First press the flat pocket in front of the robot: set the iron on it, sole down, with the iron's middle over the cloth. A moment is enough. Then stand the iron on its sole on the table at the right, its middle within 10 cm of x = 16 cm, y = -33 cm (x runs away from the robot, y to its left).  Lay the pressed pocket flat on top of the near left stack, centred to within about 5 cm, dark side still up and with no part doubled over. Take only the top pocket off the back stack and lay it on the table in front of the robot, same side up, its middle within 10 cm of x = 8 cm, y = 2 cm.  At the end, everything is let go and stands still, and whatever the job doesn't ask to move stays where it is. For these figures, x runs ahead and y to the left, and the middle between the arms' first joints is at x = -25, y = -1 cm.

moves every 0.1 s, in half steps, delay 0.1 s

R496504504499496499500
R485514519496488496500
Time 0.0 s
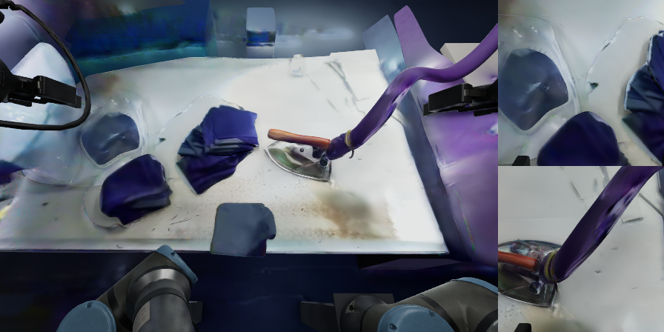C562 R589588325500588547600501498087 L409586331502587549600501495088

R468530541490474491500
R449546562487462485500
R434564578482450481500
R420582587479440478500
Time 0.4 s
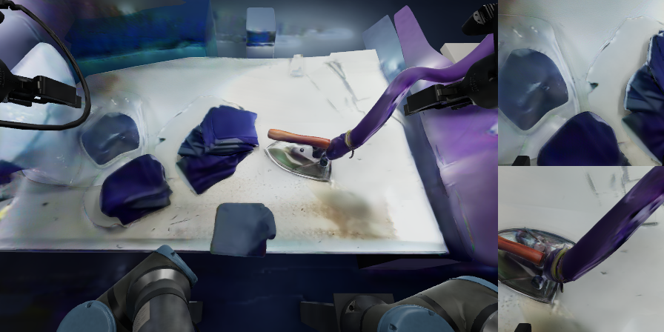C562 R583594332499591541599495515087 L409586331502587549600501495088

R409600590474432478500
R402614586474428478500
R399626581474426481500
R400632573474426484500
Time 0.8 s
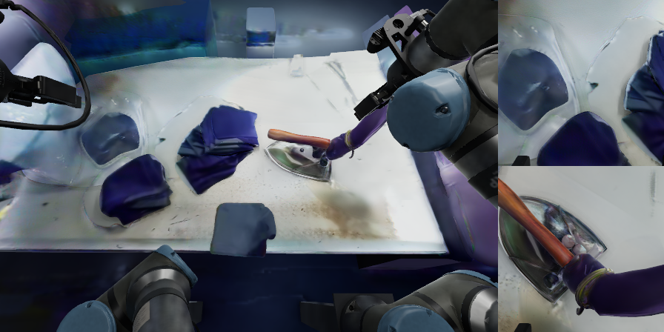C562 R567613348498597525583488555087 L409586331502587549600501495087

R402636562474428487500
R411632549475432488500
R421624536478440491500
R435606527481450494500
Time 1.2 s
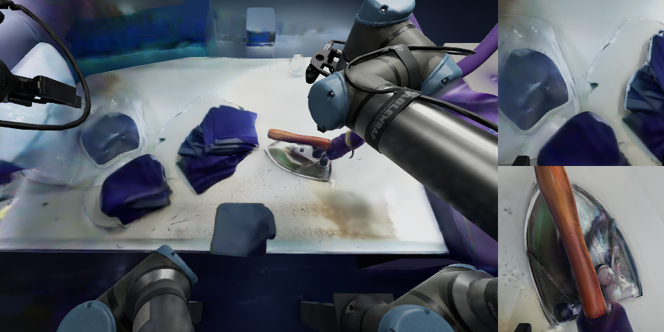C562 R551637358499600509550493586087 L409586331502587549600501495087

R450584516486462498500
R469552510491476498500
R486524503496490499500
R494506503
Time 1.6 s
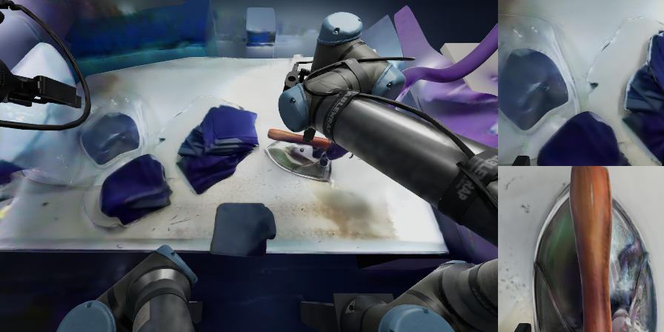C562 R543650361500600500530500595087 L409586331502587549600501495087

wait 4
R507508498
R514518497
R521528495
R521530495
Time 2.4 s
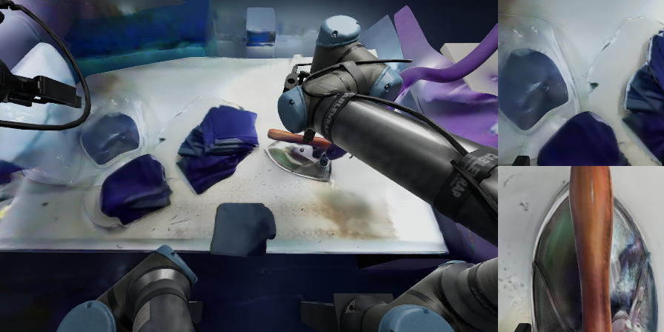C562 R543653361500600500529500596087 L409586331502587549600501495087

R521530495
R520528494
R515530495501500501491
R511532497501500501491
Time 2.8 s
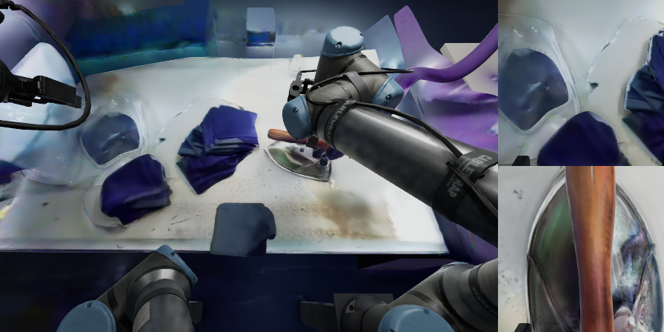C562 R547657360500600500529500596087 L409586331502587549600501495087

R508534497500500500491
R508534497
R508532497
R506522500500500500488
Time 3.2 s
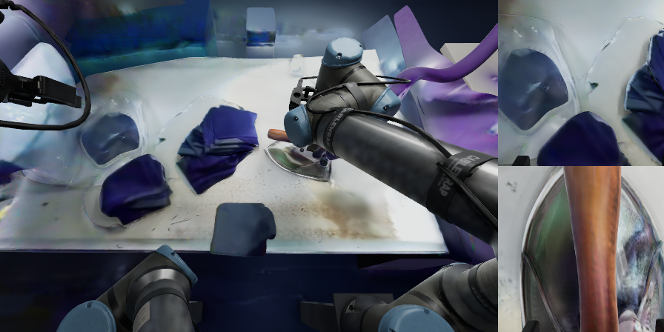C562 R548663359500600500529500596078 L409586331502587549600501495087

R503514500500500500488
R501506499500500500460
R501506499500500500460
R501502499500500500460
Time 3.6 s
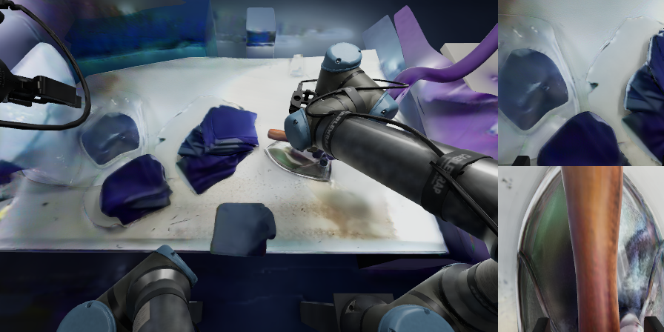C562 R549665359500600500529500596057 L409586331502587549600501495087

R500502500500500500460
R501502499500500500467
R501502499500500500470
R501502499500500500470
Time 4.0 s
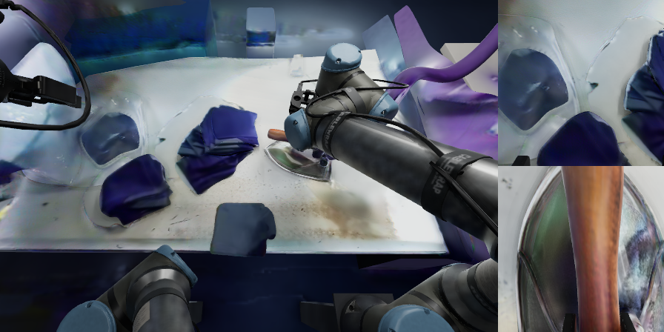C562 R549665360500600500529500596031 L409586331502587549600501495087

R501502499500500500470
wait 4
R501490499
R501478499
R503462479
R503450465
R505450447
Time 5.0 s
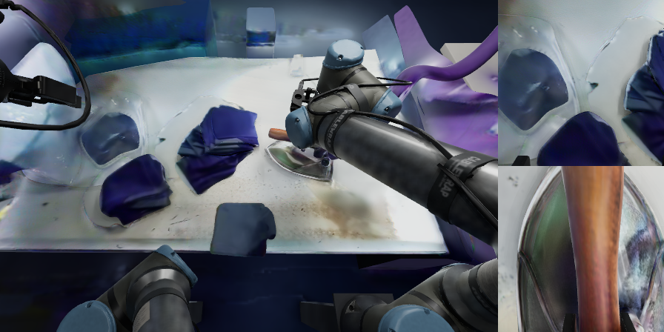C562 R549662357500600499530500596031 L409586331502587549600501495087

R505456445
R503458446
R503460443
R501472466
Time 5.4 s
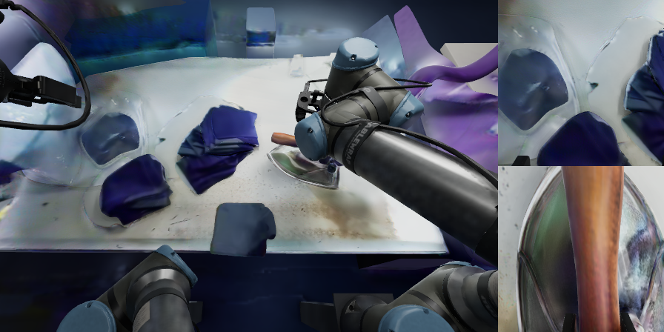C562 R550654347500600500530500596031 L409586331502587549600501495087

R501486484
R499496501
R499496501
R500496503
R500496503
R499498501
R499498501
hold
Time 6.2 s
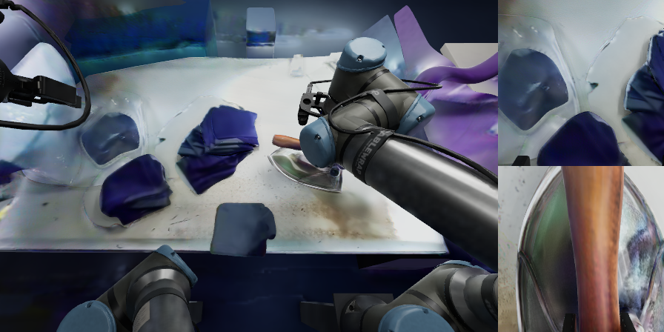C562 R550652344500600500529500596031 L409586331502587549600501495087

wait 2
R483502495
R441506478
R383514450
R337522415
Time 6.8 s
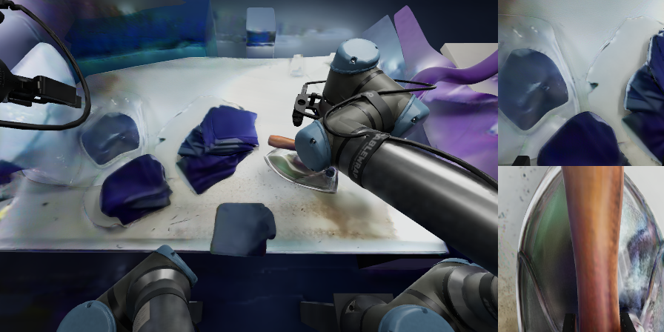C562 R544652342500600500530500596031 L409586331502587549600501495087

R311526383
R310528361
R328528347
R359526349
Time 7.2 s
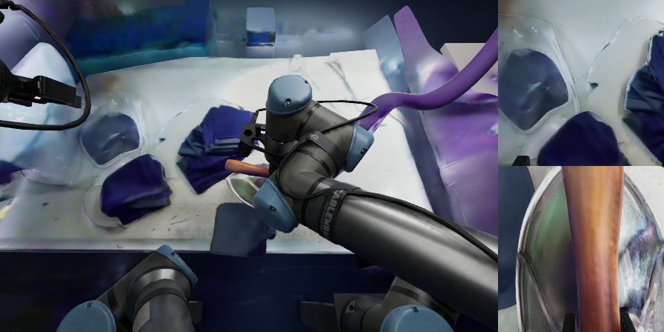C562 R512657322500600500529500596031 L409586331502587549600501495087

R398522371
R440514412
R476508461
R495502490
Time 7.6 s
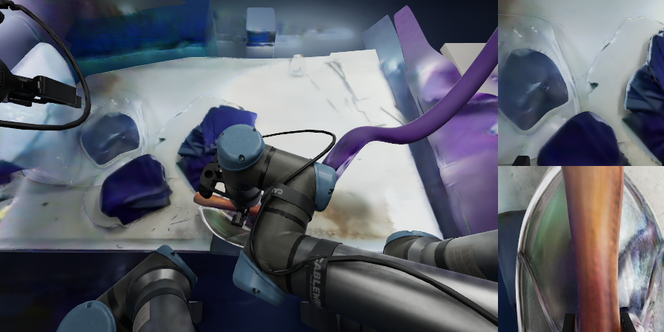C562 R494660301500600500529500596031 L409586331502587549600501495087

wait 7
R501506499
R501510499
R501512499
R500510500
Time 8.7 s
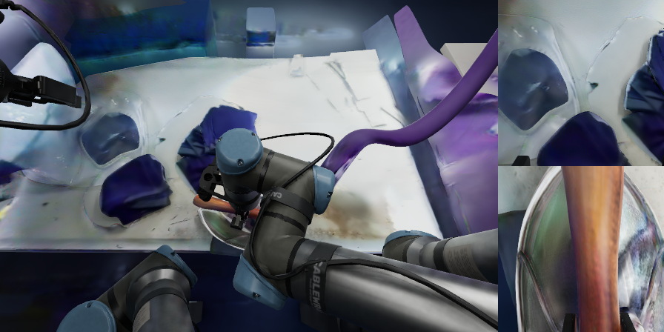C562 R494661300500600500529500596031 L409586331502587549600501495087

R500508500
R500508500
R500506500499500499490
R500506500
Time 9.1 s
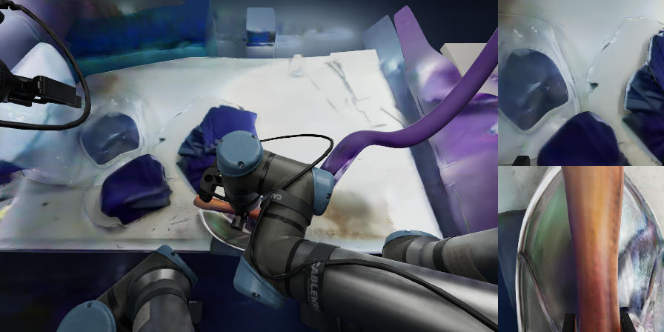C562 R494662300500600500529500596031 L409586331502587549600501495087

R499504499
R497504500
R497504500
R500506500
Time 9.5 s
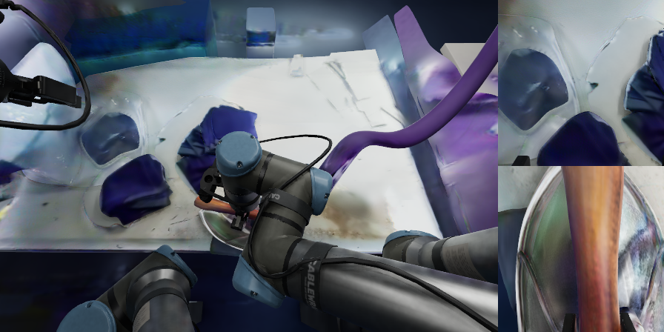C562 R494663300501600500530500596031 L409586331502587549600501495087

R500504500
R500506500
hold
R499504499
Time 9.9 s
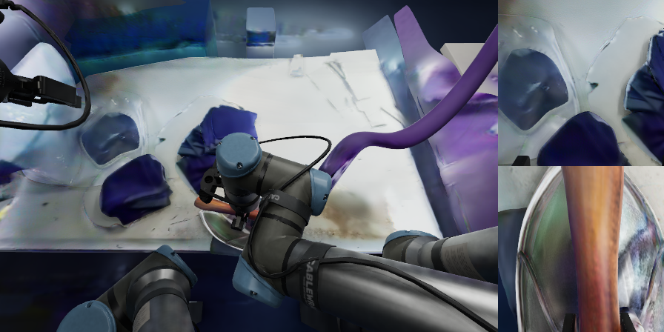C562 R494664300501600500529500596031 L409586331502587549600501495087

R500504500
R500506500
R501506499
R501506499
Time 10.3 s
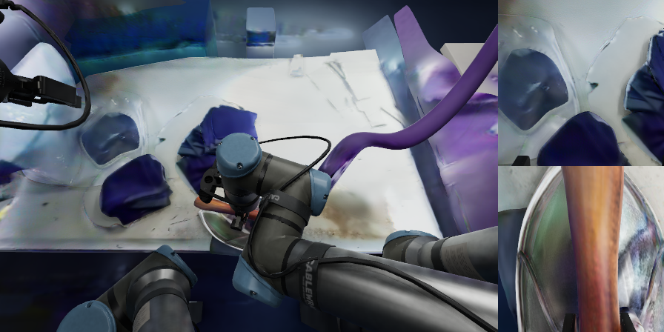C562 R494664301500600500530500596031 L409586331502587549600501495087

R503506497
R503506497
R503506497
R503506497
R503506497
R503506497
R503506497
R503506497
R503506497
R503494497
R503482497
R521466506
R535454516
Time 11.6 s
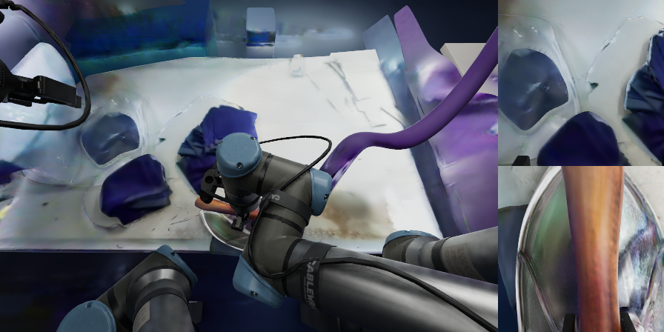C562 R495663300501600499529500596031 L409586331502587549600501495087

R550452522
R549454521
R549458521
R549458521
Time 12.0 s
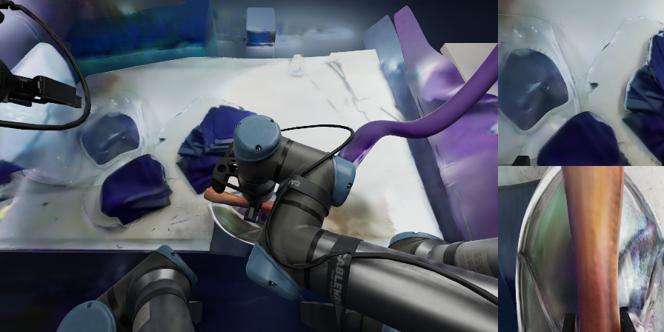C562 R503656303501600499529500596031 L409586331502587549600501495087

R530474514
R512486508
R499496501
R497496500
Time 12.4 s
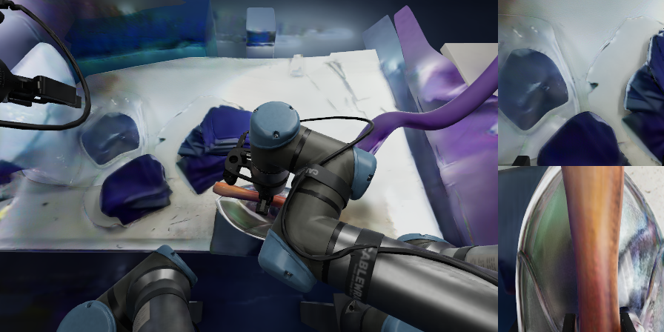C562 R509652306501600499530500596031 L409586331502587549600501495087

R497496500
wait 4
R509502508
R534506531
R572512561
R614518586
R650524597
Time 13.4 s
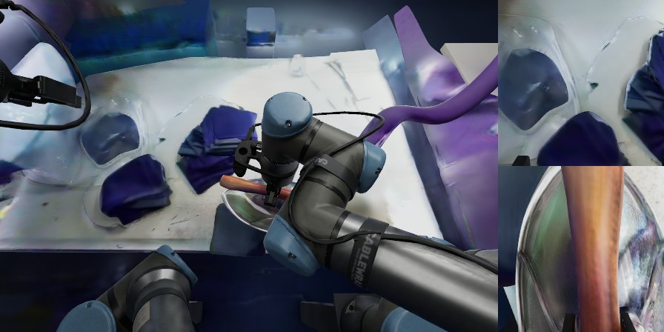C562 R516652312500600500529500596031 L409586331502587549600501495087

R678526596
R696528583
R702528564
R696526544
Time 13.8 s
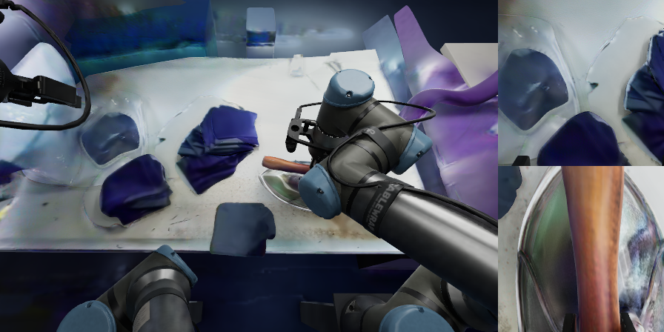C562 R547656329500600500529500596031 L409586331502587549600501495087

R674524524
R639518508
R589514501
R540508498
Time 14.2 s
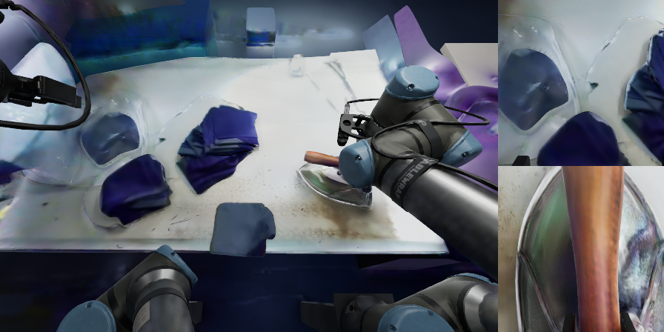C562 R576659333500600500530500596031 L409586331502587549600501495087

R510506498
R503504497
R501504499
R501504499
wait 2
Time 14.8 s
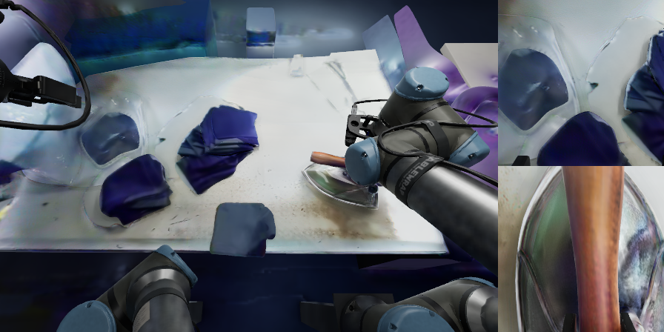C562 R579660333500600500529500596031 L409586331502587549600501495087

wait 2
R501512499
R501524499501500501490
R501526499
R500518500
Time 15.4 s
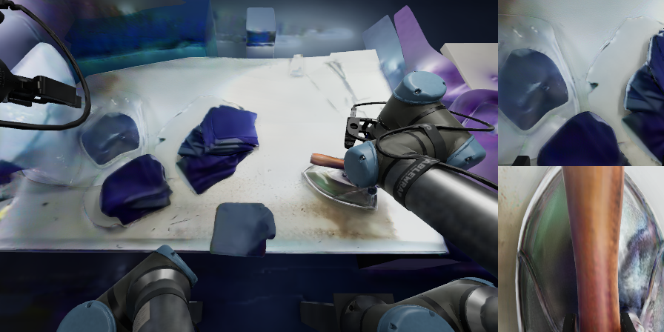C562 R579663333500600500529500596031 L409586331502587549600501495087

R500512500
R499510499
R499506499
R499504499
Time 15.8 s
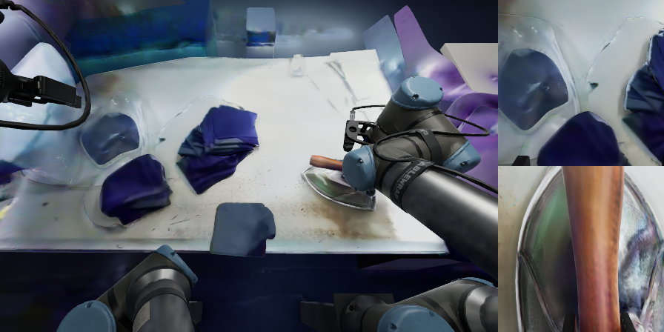C562 R579665333500600500530500596031 L409586331502587549600501495087

R500504500
R499502501500500500525
R500502500500500500525
R499502499500500500525
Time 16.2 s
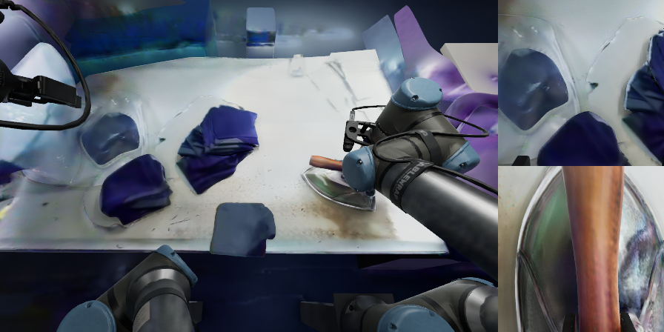C562 R579665333500600500530500596035 L409586331502587549600501495087

R499502499500500500517
hold
hold
hold
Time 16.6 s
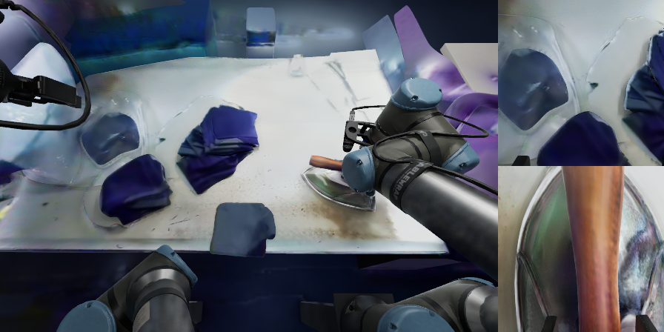C562 R579665333500600501530499596055 L409586331502587549600501495087

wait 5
R500476500500500500515
R500452500500500500515
R500410503500500500532
R500388503500500500519
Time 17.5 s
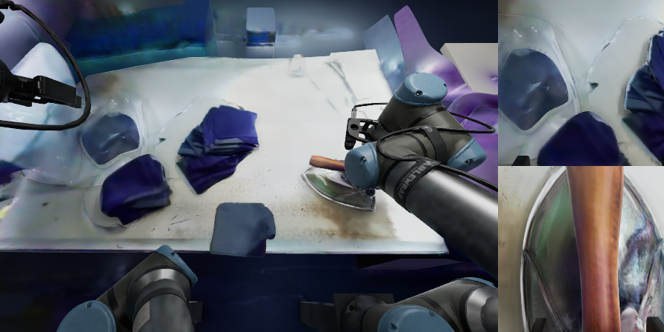C562 R579661333500600500530500596070 L409586331502587549600501495087

R500386503501500501517
R501402501
R501444501
R500472503
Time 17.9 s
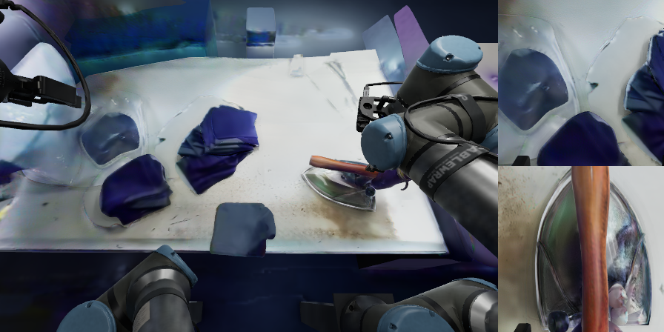C562 R579643333500600500530500596088 L409586331502587549600501495087

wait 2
L506514503499500499500
L526550507491500495500
L557604512481500488500
L590656509471500484500
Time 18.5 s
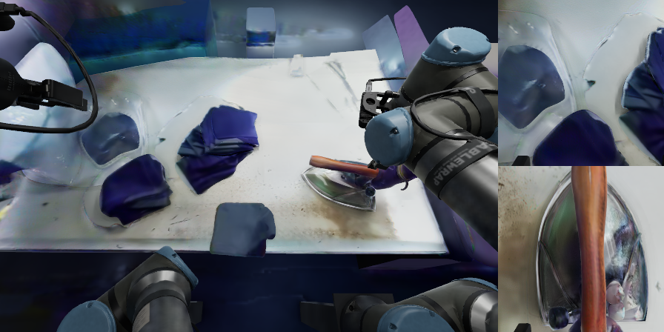C562 R579641333500600500530500596088 L412591331503588547600499495087

L619696495464500486500
L640718472459500492500
L650728440457500499500
L645720411459500506500
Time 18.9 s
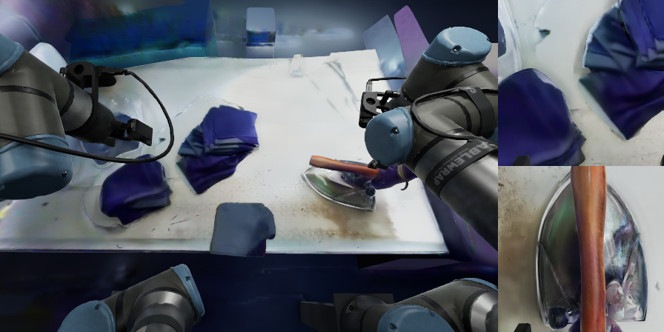C562 R579641333500600500530500596088 L433625329510596526599490496087

L626698390464502513500
L600666385469502515500
L567626398478502515500
L538578429488502510500
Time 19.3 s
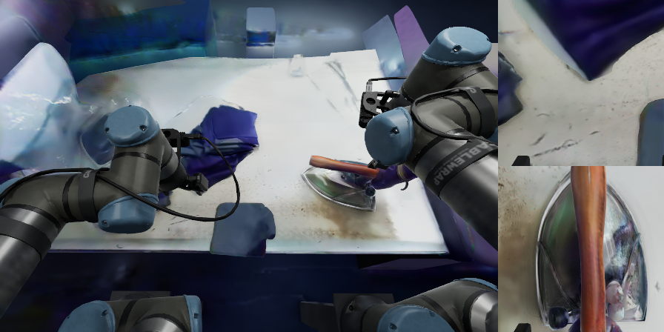C562 R579641333500600500530500596088 L455659311503600504600497497087

L516534468495502506500
L504508493
hold
hold
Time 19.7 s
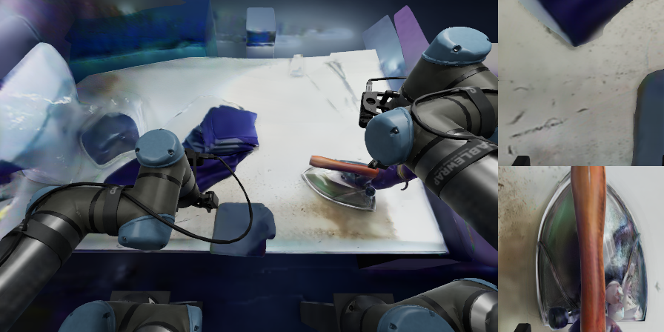C562 R579641333500600500530500596088 L458667304500600500600500496087

hold
L508510500
L529540495
L555576485500504500500
L569600469
L565594462499506499500
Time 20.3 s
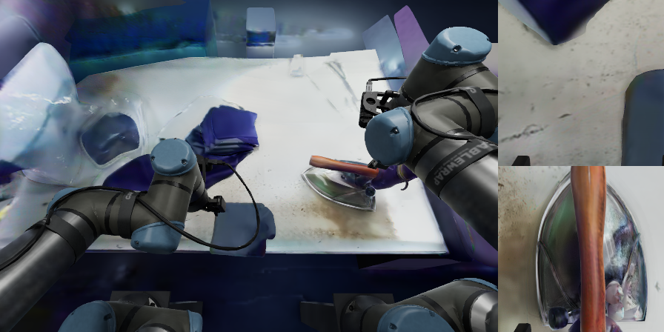C562 R579641333500600500530500596088 L464675303500600500600500495087

L547568467
L522532482
L507510493
hold
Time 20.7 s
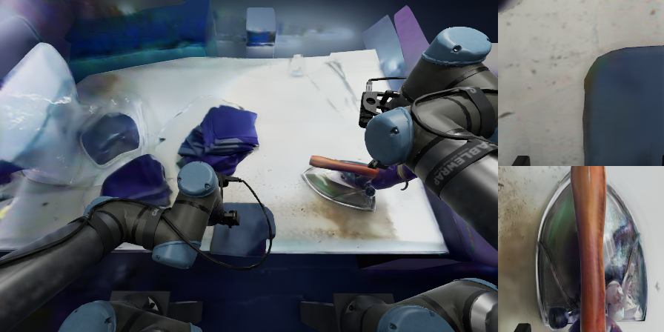C562 R579641333500600500530500596088 L471685298500600500600500493087

hold
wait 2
L500506500500500500483
L500512500500500500483
L500512500500500500460
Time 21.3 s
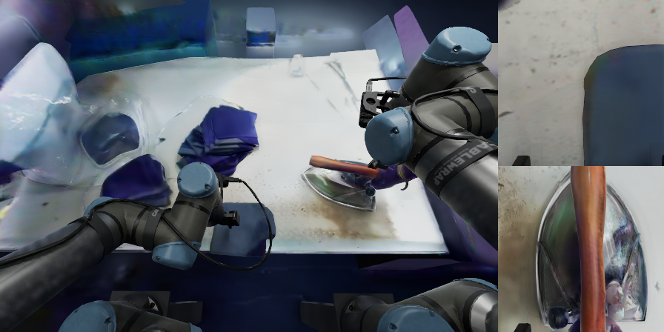C562 R579641333500600500530500596088 L471686298500600500600500493080

L500506500500500500460
L500500500500500500460
L500500500500500500460
L499500499500500500460
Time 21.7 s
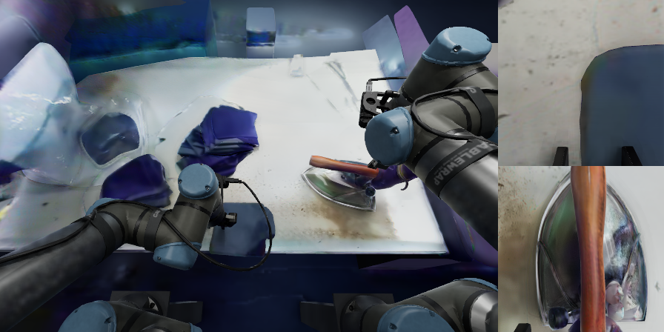C562 R579641333500600500530500596088 L471687298500600500600500493035

L499500499500500500470
L497496497500500500482
hold
hold
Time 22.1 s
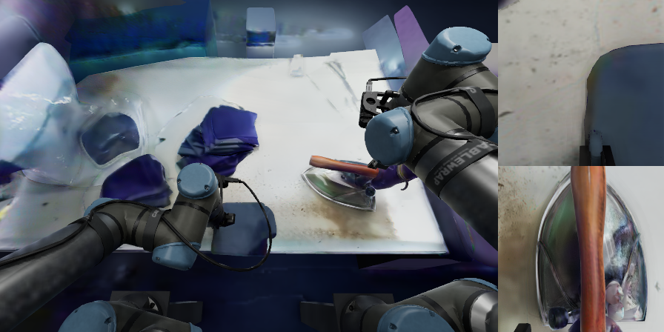C562 R579641333500600500530500596088 L471686298500600500600500493009

hold
L500498500500500500514
L500498500500500500491
L500500500500500500491
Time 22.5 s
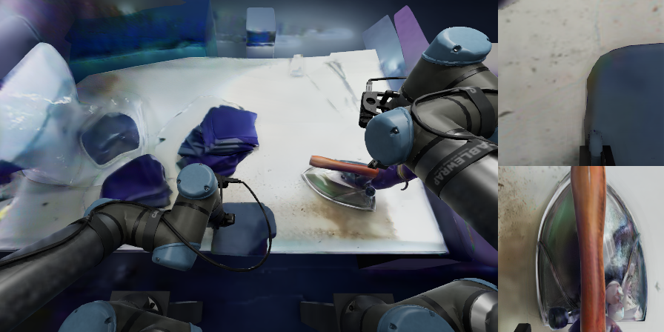C562 R579641333500600500530500596088 L471686298500600500600500493013

L501500501500500500483
L501500501500500500492
L500500500500500500492
L500500500500500500492
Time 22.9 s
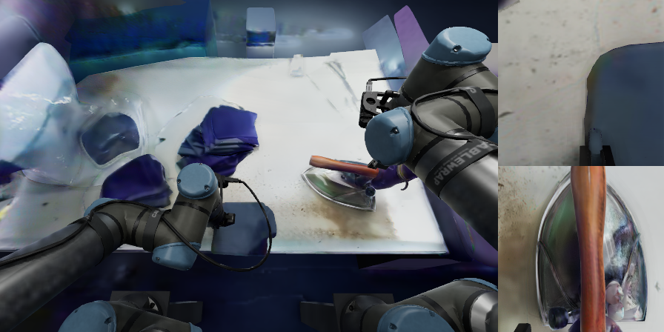C562 R579641333500600500530500596088 L471686298500600500600500493009

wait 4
L492478506
L482458513
L466422525
L456404533500502500492
L448388539
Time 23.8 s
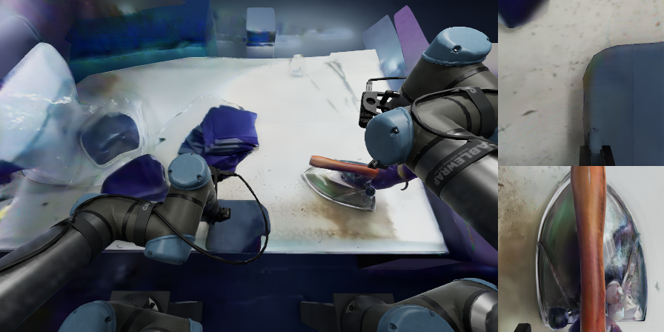C562 R579641333500600500530500596088 L467677301500600500600500493009

L448390539500504500492
L446394540
L445396542
L442398542500502500492
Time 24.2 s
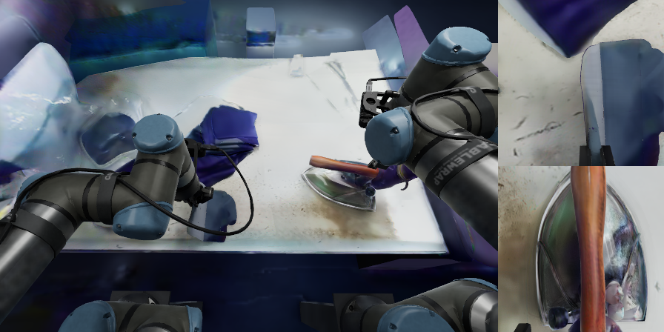C562 R579641333500600500530500596088 L458658308500600500600500491009

L442400542
L441402543500504500492
L440404545
L438406546500504500492
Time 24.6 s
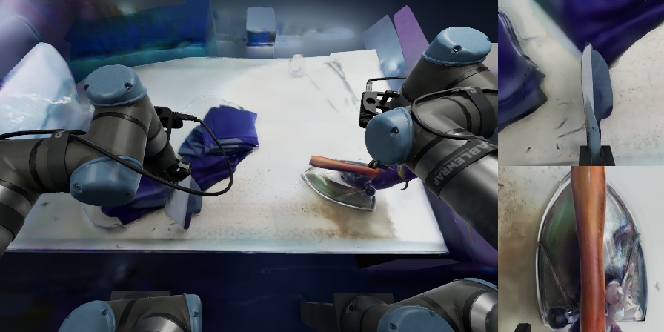C562 R579641333500600500530500596088 L448640316500600500599500489009

L438410546
L460444529
L482476511
hold
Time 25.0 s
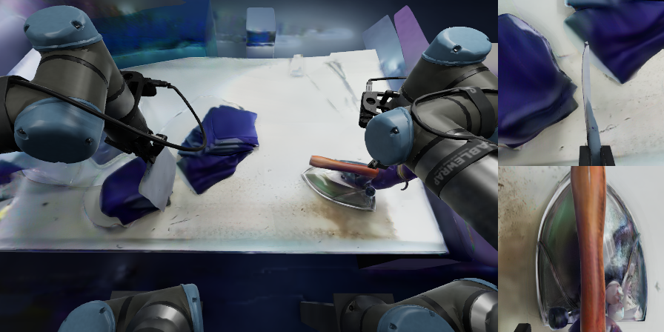C562 R579641333500600500530500596088 L439626323500600500599500488009

hold
hold
hold
L488510508
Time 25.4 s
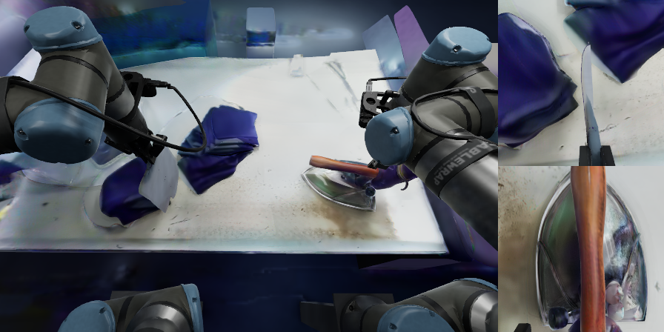C562 R579641333500600500530500596088 L439626322500600500599500488009

L456538527
L409578552
L364614562
L332638552
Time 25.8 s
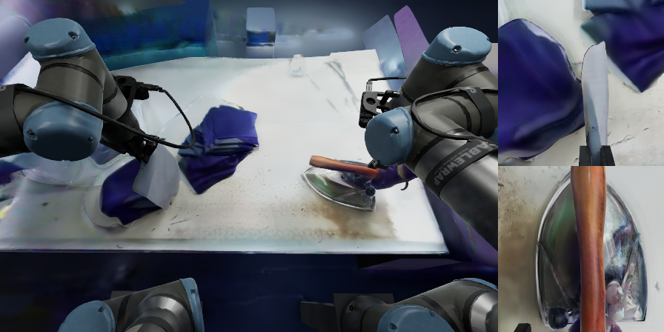C562 R579641333500600500530500596088 L429635328500600500599500488009

L317648530
L320648503
L341632484500502500492
L376606473
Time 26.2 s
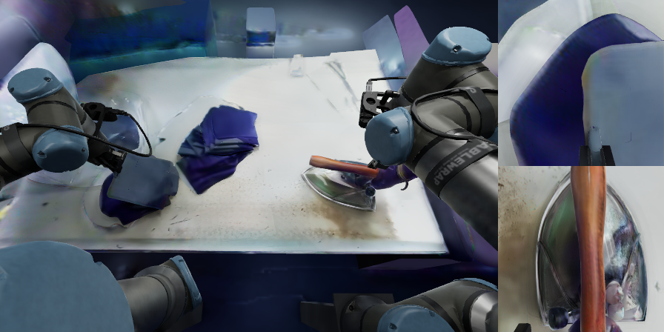C562 R579641333500600500530500596088 L397660333500600500599500488009

L421566476
L463530487
L491508498
L500502500
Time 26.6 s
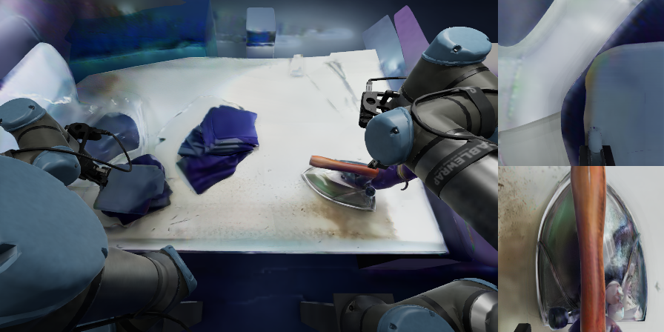C562 R579641333500600500530500596088 L384672329500600500599500487009

hold
hold
hold
L499500501500500500523
L499500501500500500523
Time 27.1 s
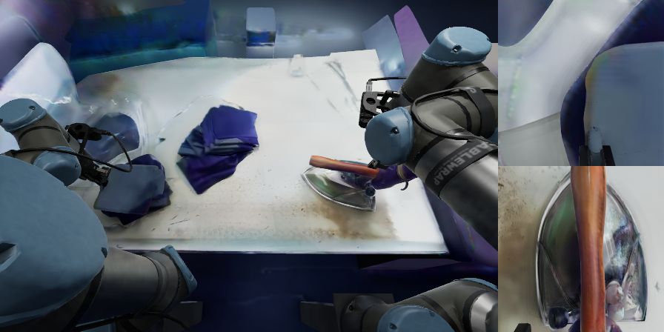C562 R579641333500600500530500596088 L384672329500600500599500487009

L499500501500500500523
L500498500500500500513
hold
hold
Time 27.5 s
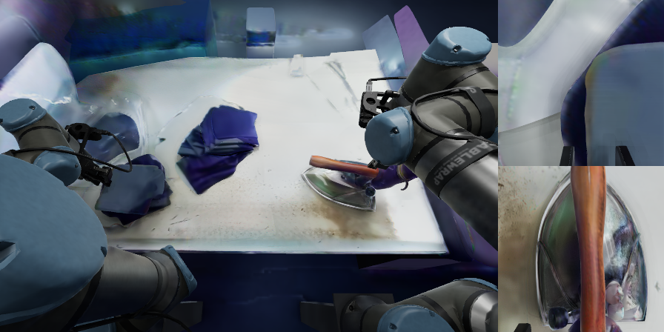C562 R579641333500600500530500596088 L384672329500600500599500487031

hold
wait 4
L500478500500500500516
L500456500500500500516
L499422501500500500530
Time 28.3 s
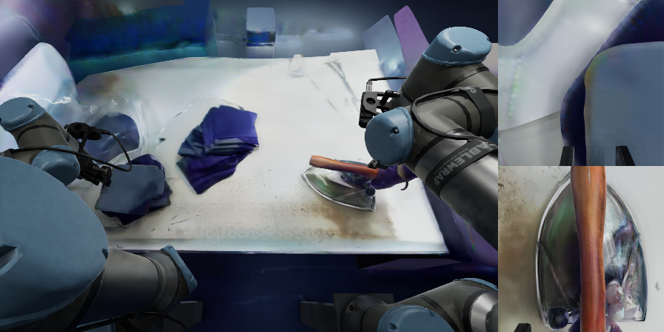C562 R579641333500600500530500596088 L384670329501600500599499487038

L500408500500500500518
L500394500500500500529
L500394500500500500518
L499400501500500500525
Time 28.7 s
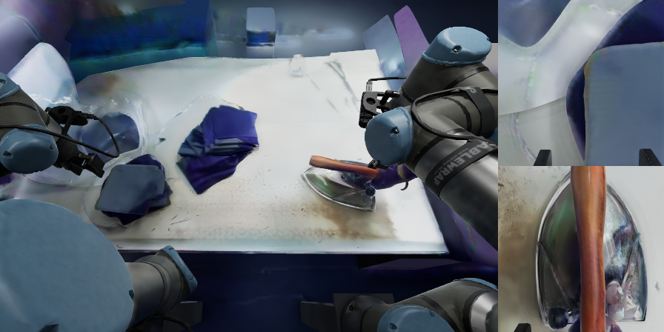C562 R579641333500600500530500596088 L384653329501600500599499487068

L500408500501500501513
L500446500500500500510
L500476500
hold
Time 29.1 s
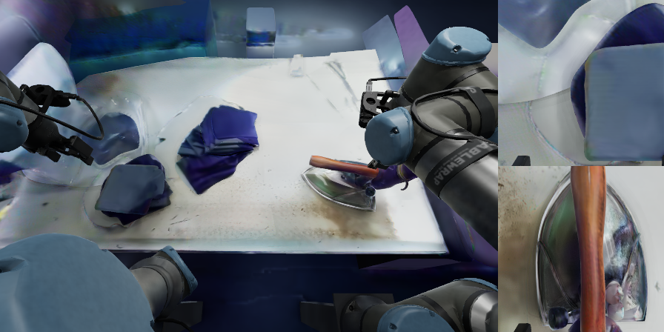C562 R579641333500600500530500596088 L384639329500600500599500487087

hold
hold
R489502512
R459504541500496500500
R409510584500488500500
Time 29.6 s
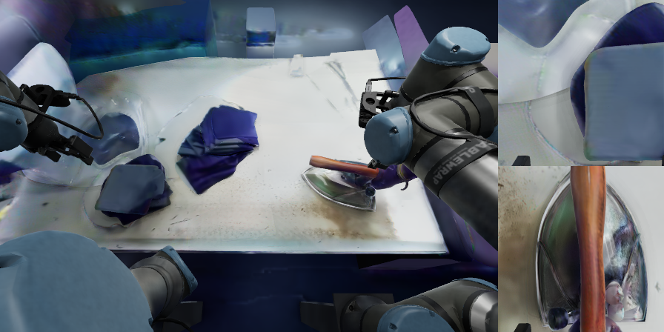C562 R578641334500600500529500596088 L384639329501600500599499487087

R356520621500482500500
R308538638500478500500
R271558640500476500500
R240578625500474500500
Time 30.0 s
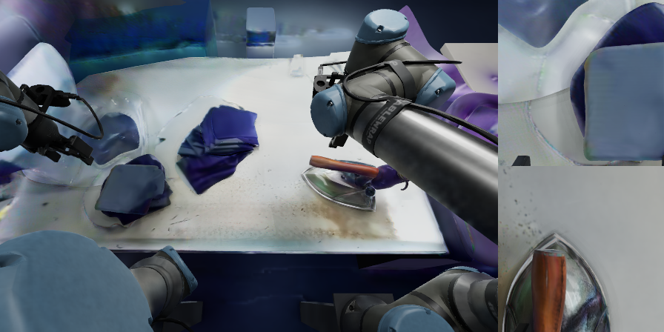C562 R552645355500600500519500598088 L384639329501600500599499487087

R230596602500474500500
R237606570500476500500
R265606542500478500500
R314590519500482500500
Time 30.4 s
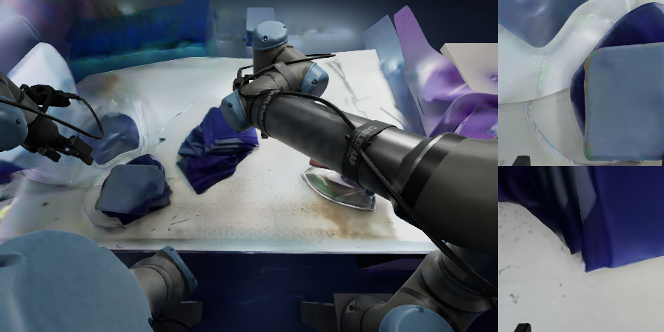C562 R505662372500600500503500600088 L384639329501600500599499487087

R379560508500488500500
R445528501
R484506499
hold
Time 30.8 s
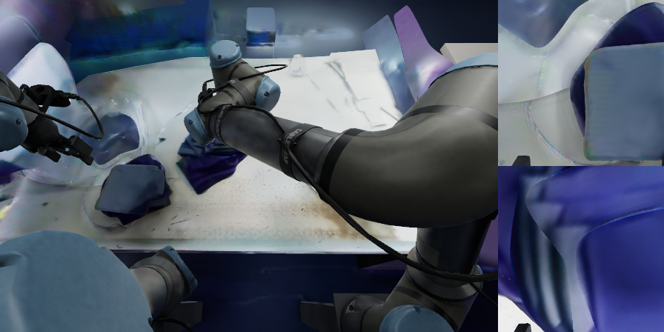C562 R485672374500600500497500600088 L384639329501600500599499487087

hold
hold
R496504502500500500483
R494510503500500500483
R492514506500500500466
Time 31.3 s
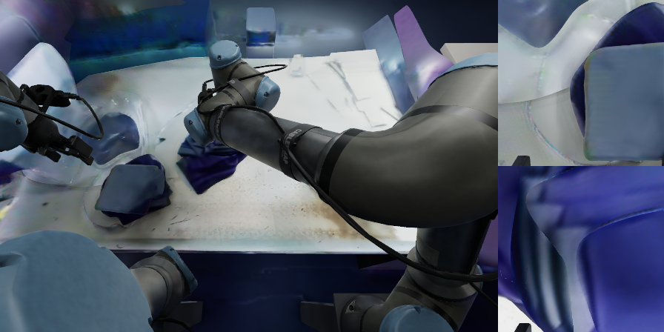C562 R485673374500600500497500600079 L384639329501600500599499487087

R492516506500500500482
R493510505500500500460
R496504502500500500460
R497500500500500500460
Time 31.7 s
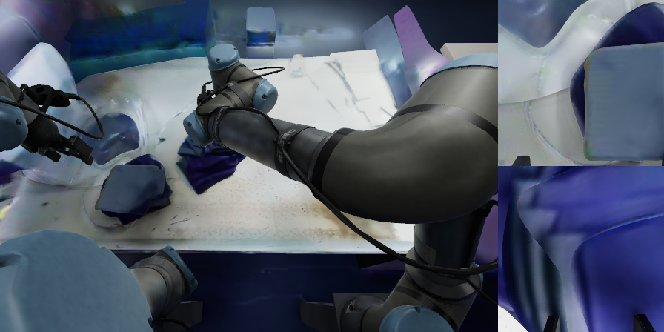C562 R484675374500600500497500600045 L384639329501600500599499487087

R499500501500500500464
R499500501500500500479
R499500501500500500488
R500500500500500500490
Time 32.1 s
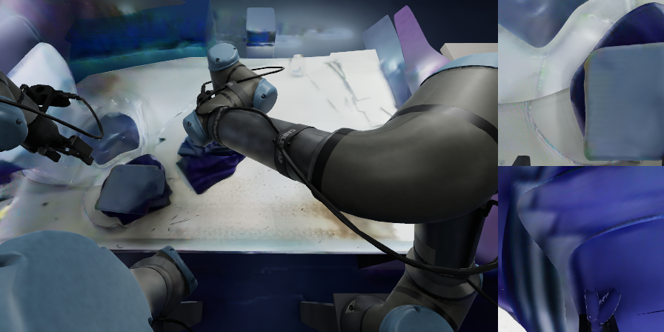C562 R484675375500600500497500600011 L384639329501600500599499487087

R500500500500500500490
R500500500500500500490
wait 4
R502478491
R505454483
R510414468
R514394461
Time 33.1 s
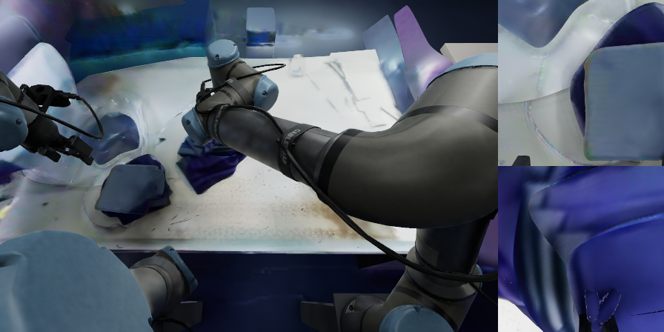C562 R485670373500600500497500600011 L384639329501600500599499487087

R516380453
R516382450
R516386447
R516390447
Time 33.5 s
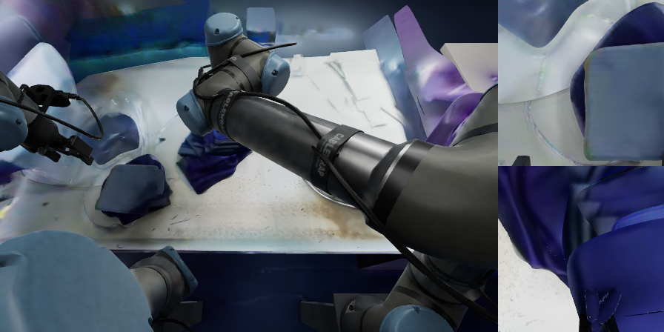C562 R487650365500600500497500600011 L384639329501600500599499487087

R518392445
R518394445
R511432464
R505468486
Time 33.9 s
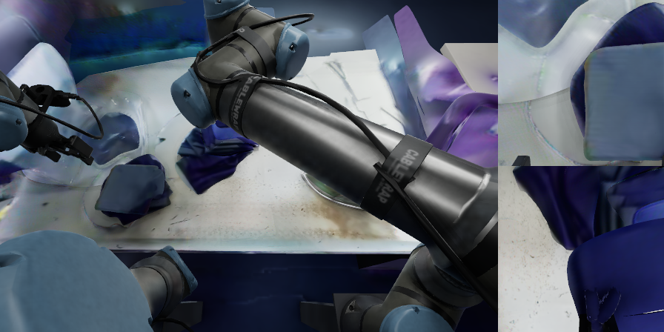C562 R491632355500600500497500600011 L384639329501600500599499487087

hold
hold
hold
hold
R495506493
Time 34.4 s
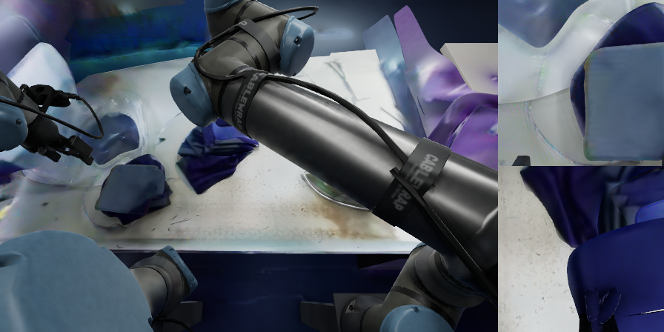C562 R491630354500600500497500600011 L384639329501600500599499487087

R483528471
R471560438
R462592402
R464612374
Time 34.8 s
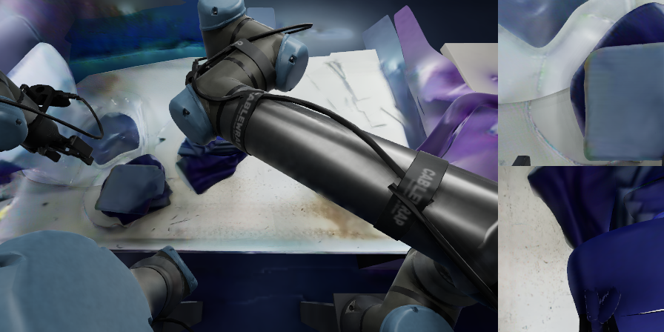C562 R488637348500600500497500600010 L384639329501600500599499487087

R473626353
R488632339
R506632337
R525624343
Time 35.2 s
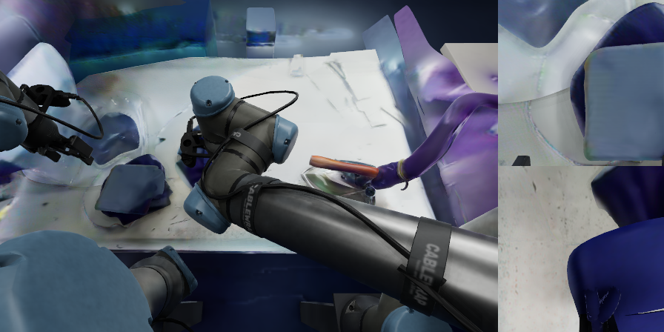C562 R483659322500600500497500600010 L384639329501600500599499487087

R539610357
R546592379
R543568409
R532542445
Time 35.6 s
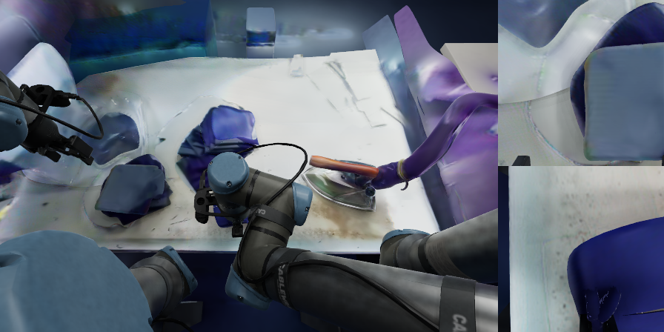C562 R490678297500600500497500600010 L384639329501600500599499487087

R515518475
R504504493
hold
hold
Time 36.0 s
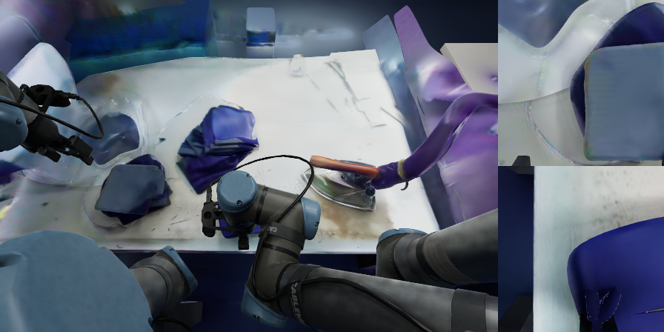C562 R493682292500600500497500600010 L384639329501600500599499487087

hold
hold
R501502499500500500522
R501502499500500500522
R500502500500500500523
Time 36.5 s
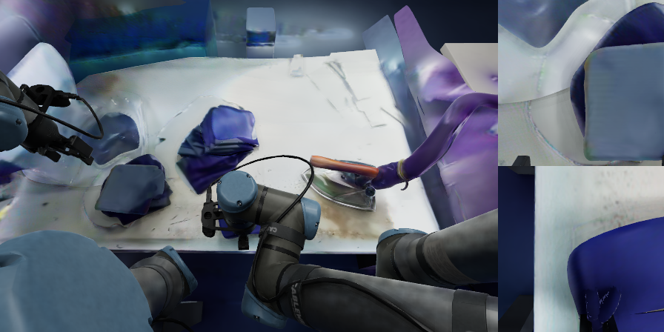C562 R493682292500600500497500600015 L384639329501600500599499487087

R500500500500500500512
hold
hold
hold
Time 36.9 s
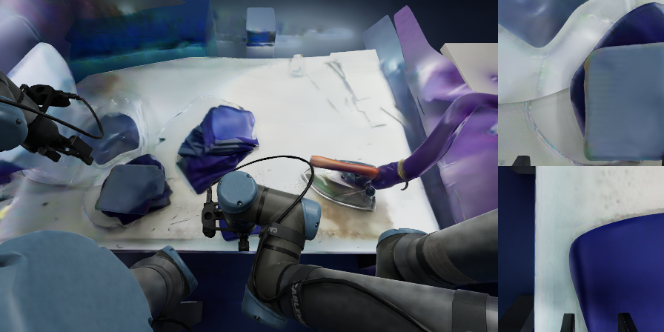C562 R493682292500600500497500600032 L384639329501600500599499487087

hold
hold
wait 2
R500472500500500500515
R500446500500500500515
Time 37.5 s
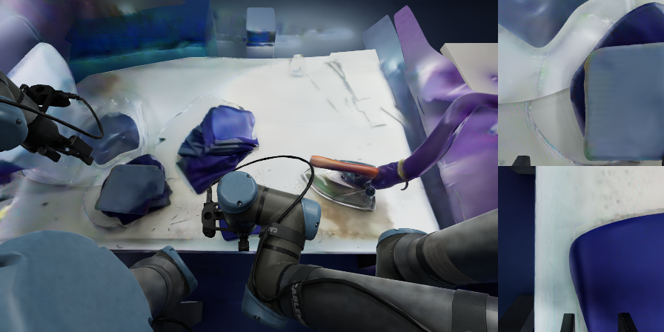C562 R493681292500600500497500600033 L384639329501600500599499487087

R499402501500500500529
R499384501500500500516
R499368501501500501529
R499368501501500501516
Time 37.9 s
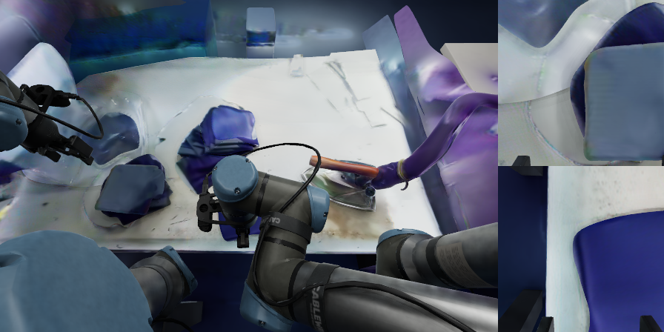C562 R493665292500600500497500600062 L384639329501600500599499487087

R499376501500500500525
R497384500500500500512
R500432500500500500510
R500470500
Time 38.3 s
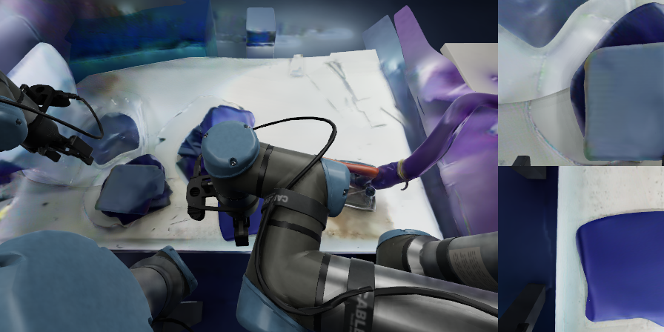C562 R493644292500600500497500600088 L384639329501600500599499487087

hold
hold
hold
hold
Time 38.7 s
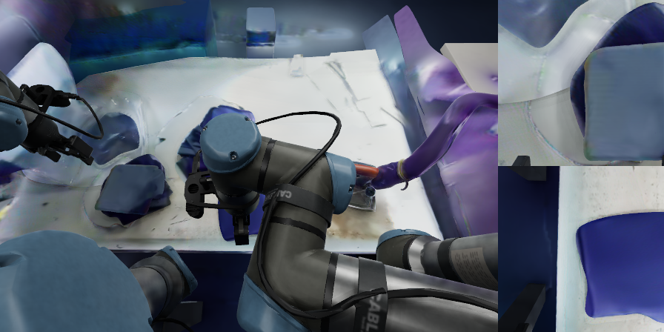C562 R493642292500600500497500600088 L384639329501600500599499487087

hold
hold
hold
hold
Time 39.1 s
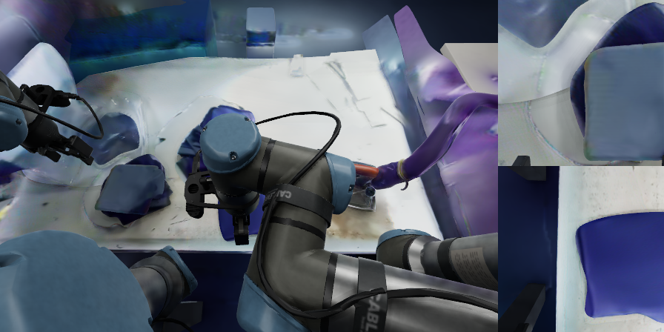C562 R493642292500600500497500600088 L384639329501600500599499487087

hold
hold
hold
hold
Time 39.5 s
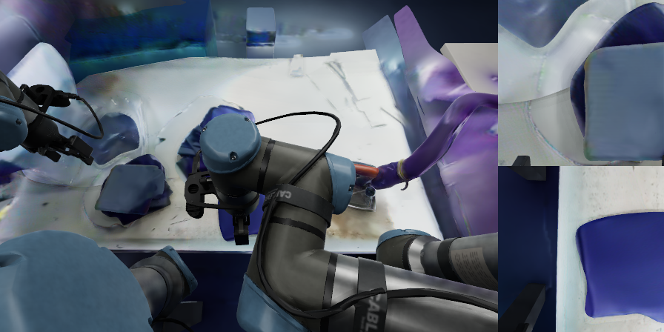C562 R493642292500600500497500600088 L384639329501600500599499487087

done
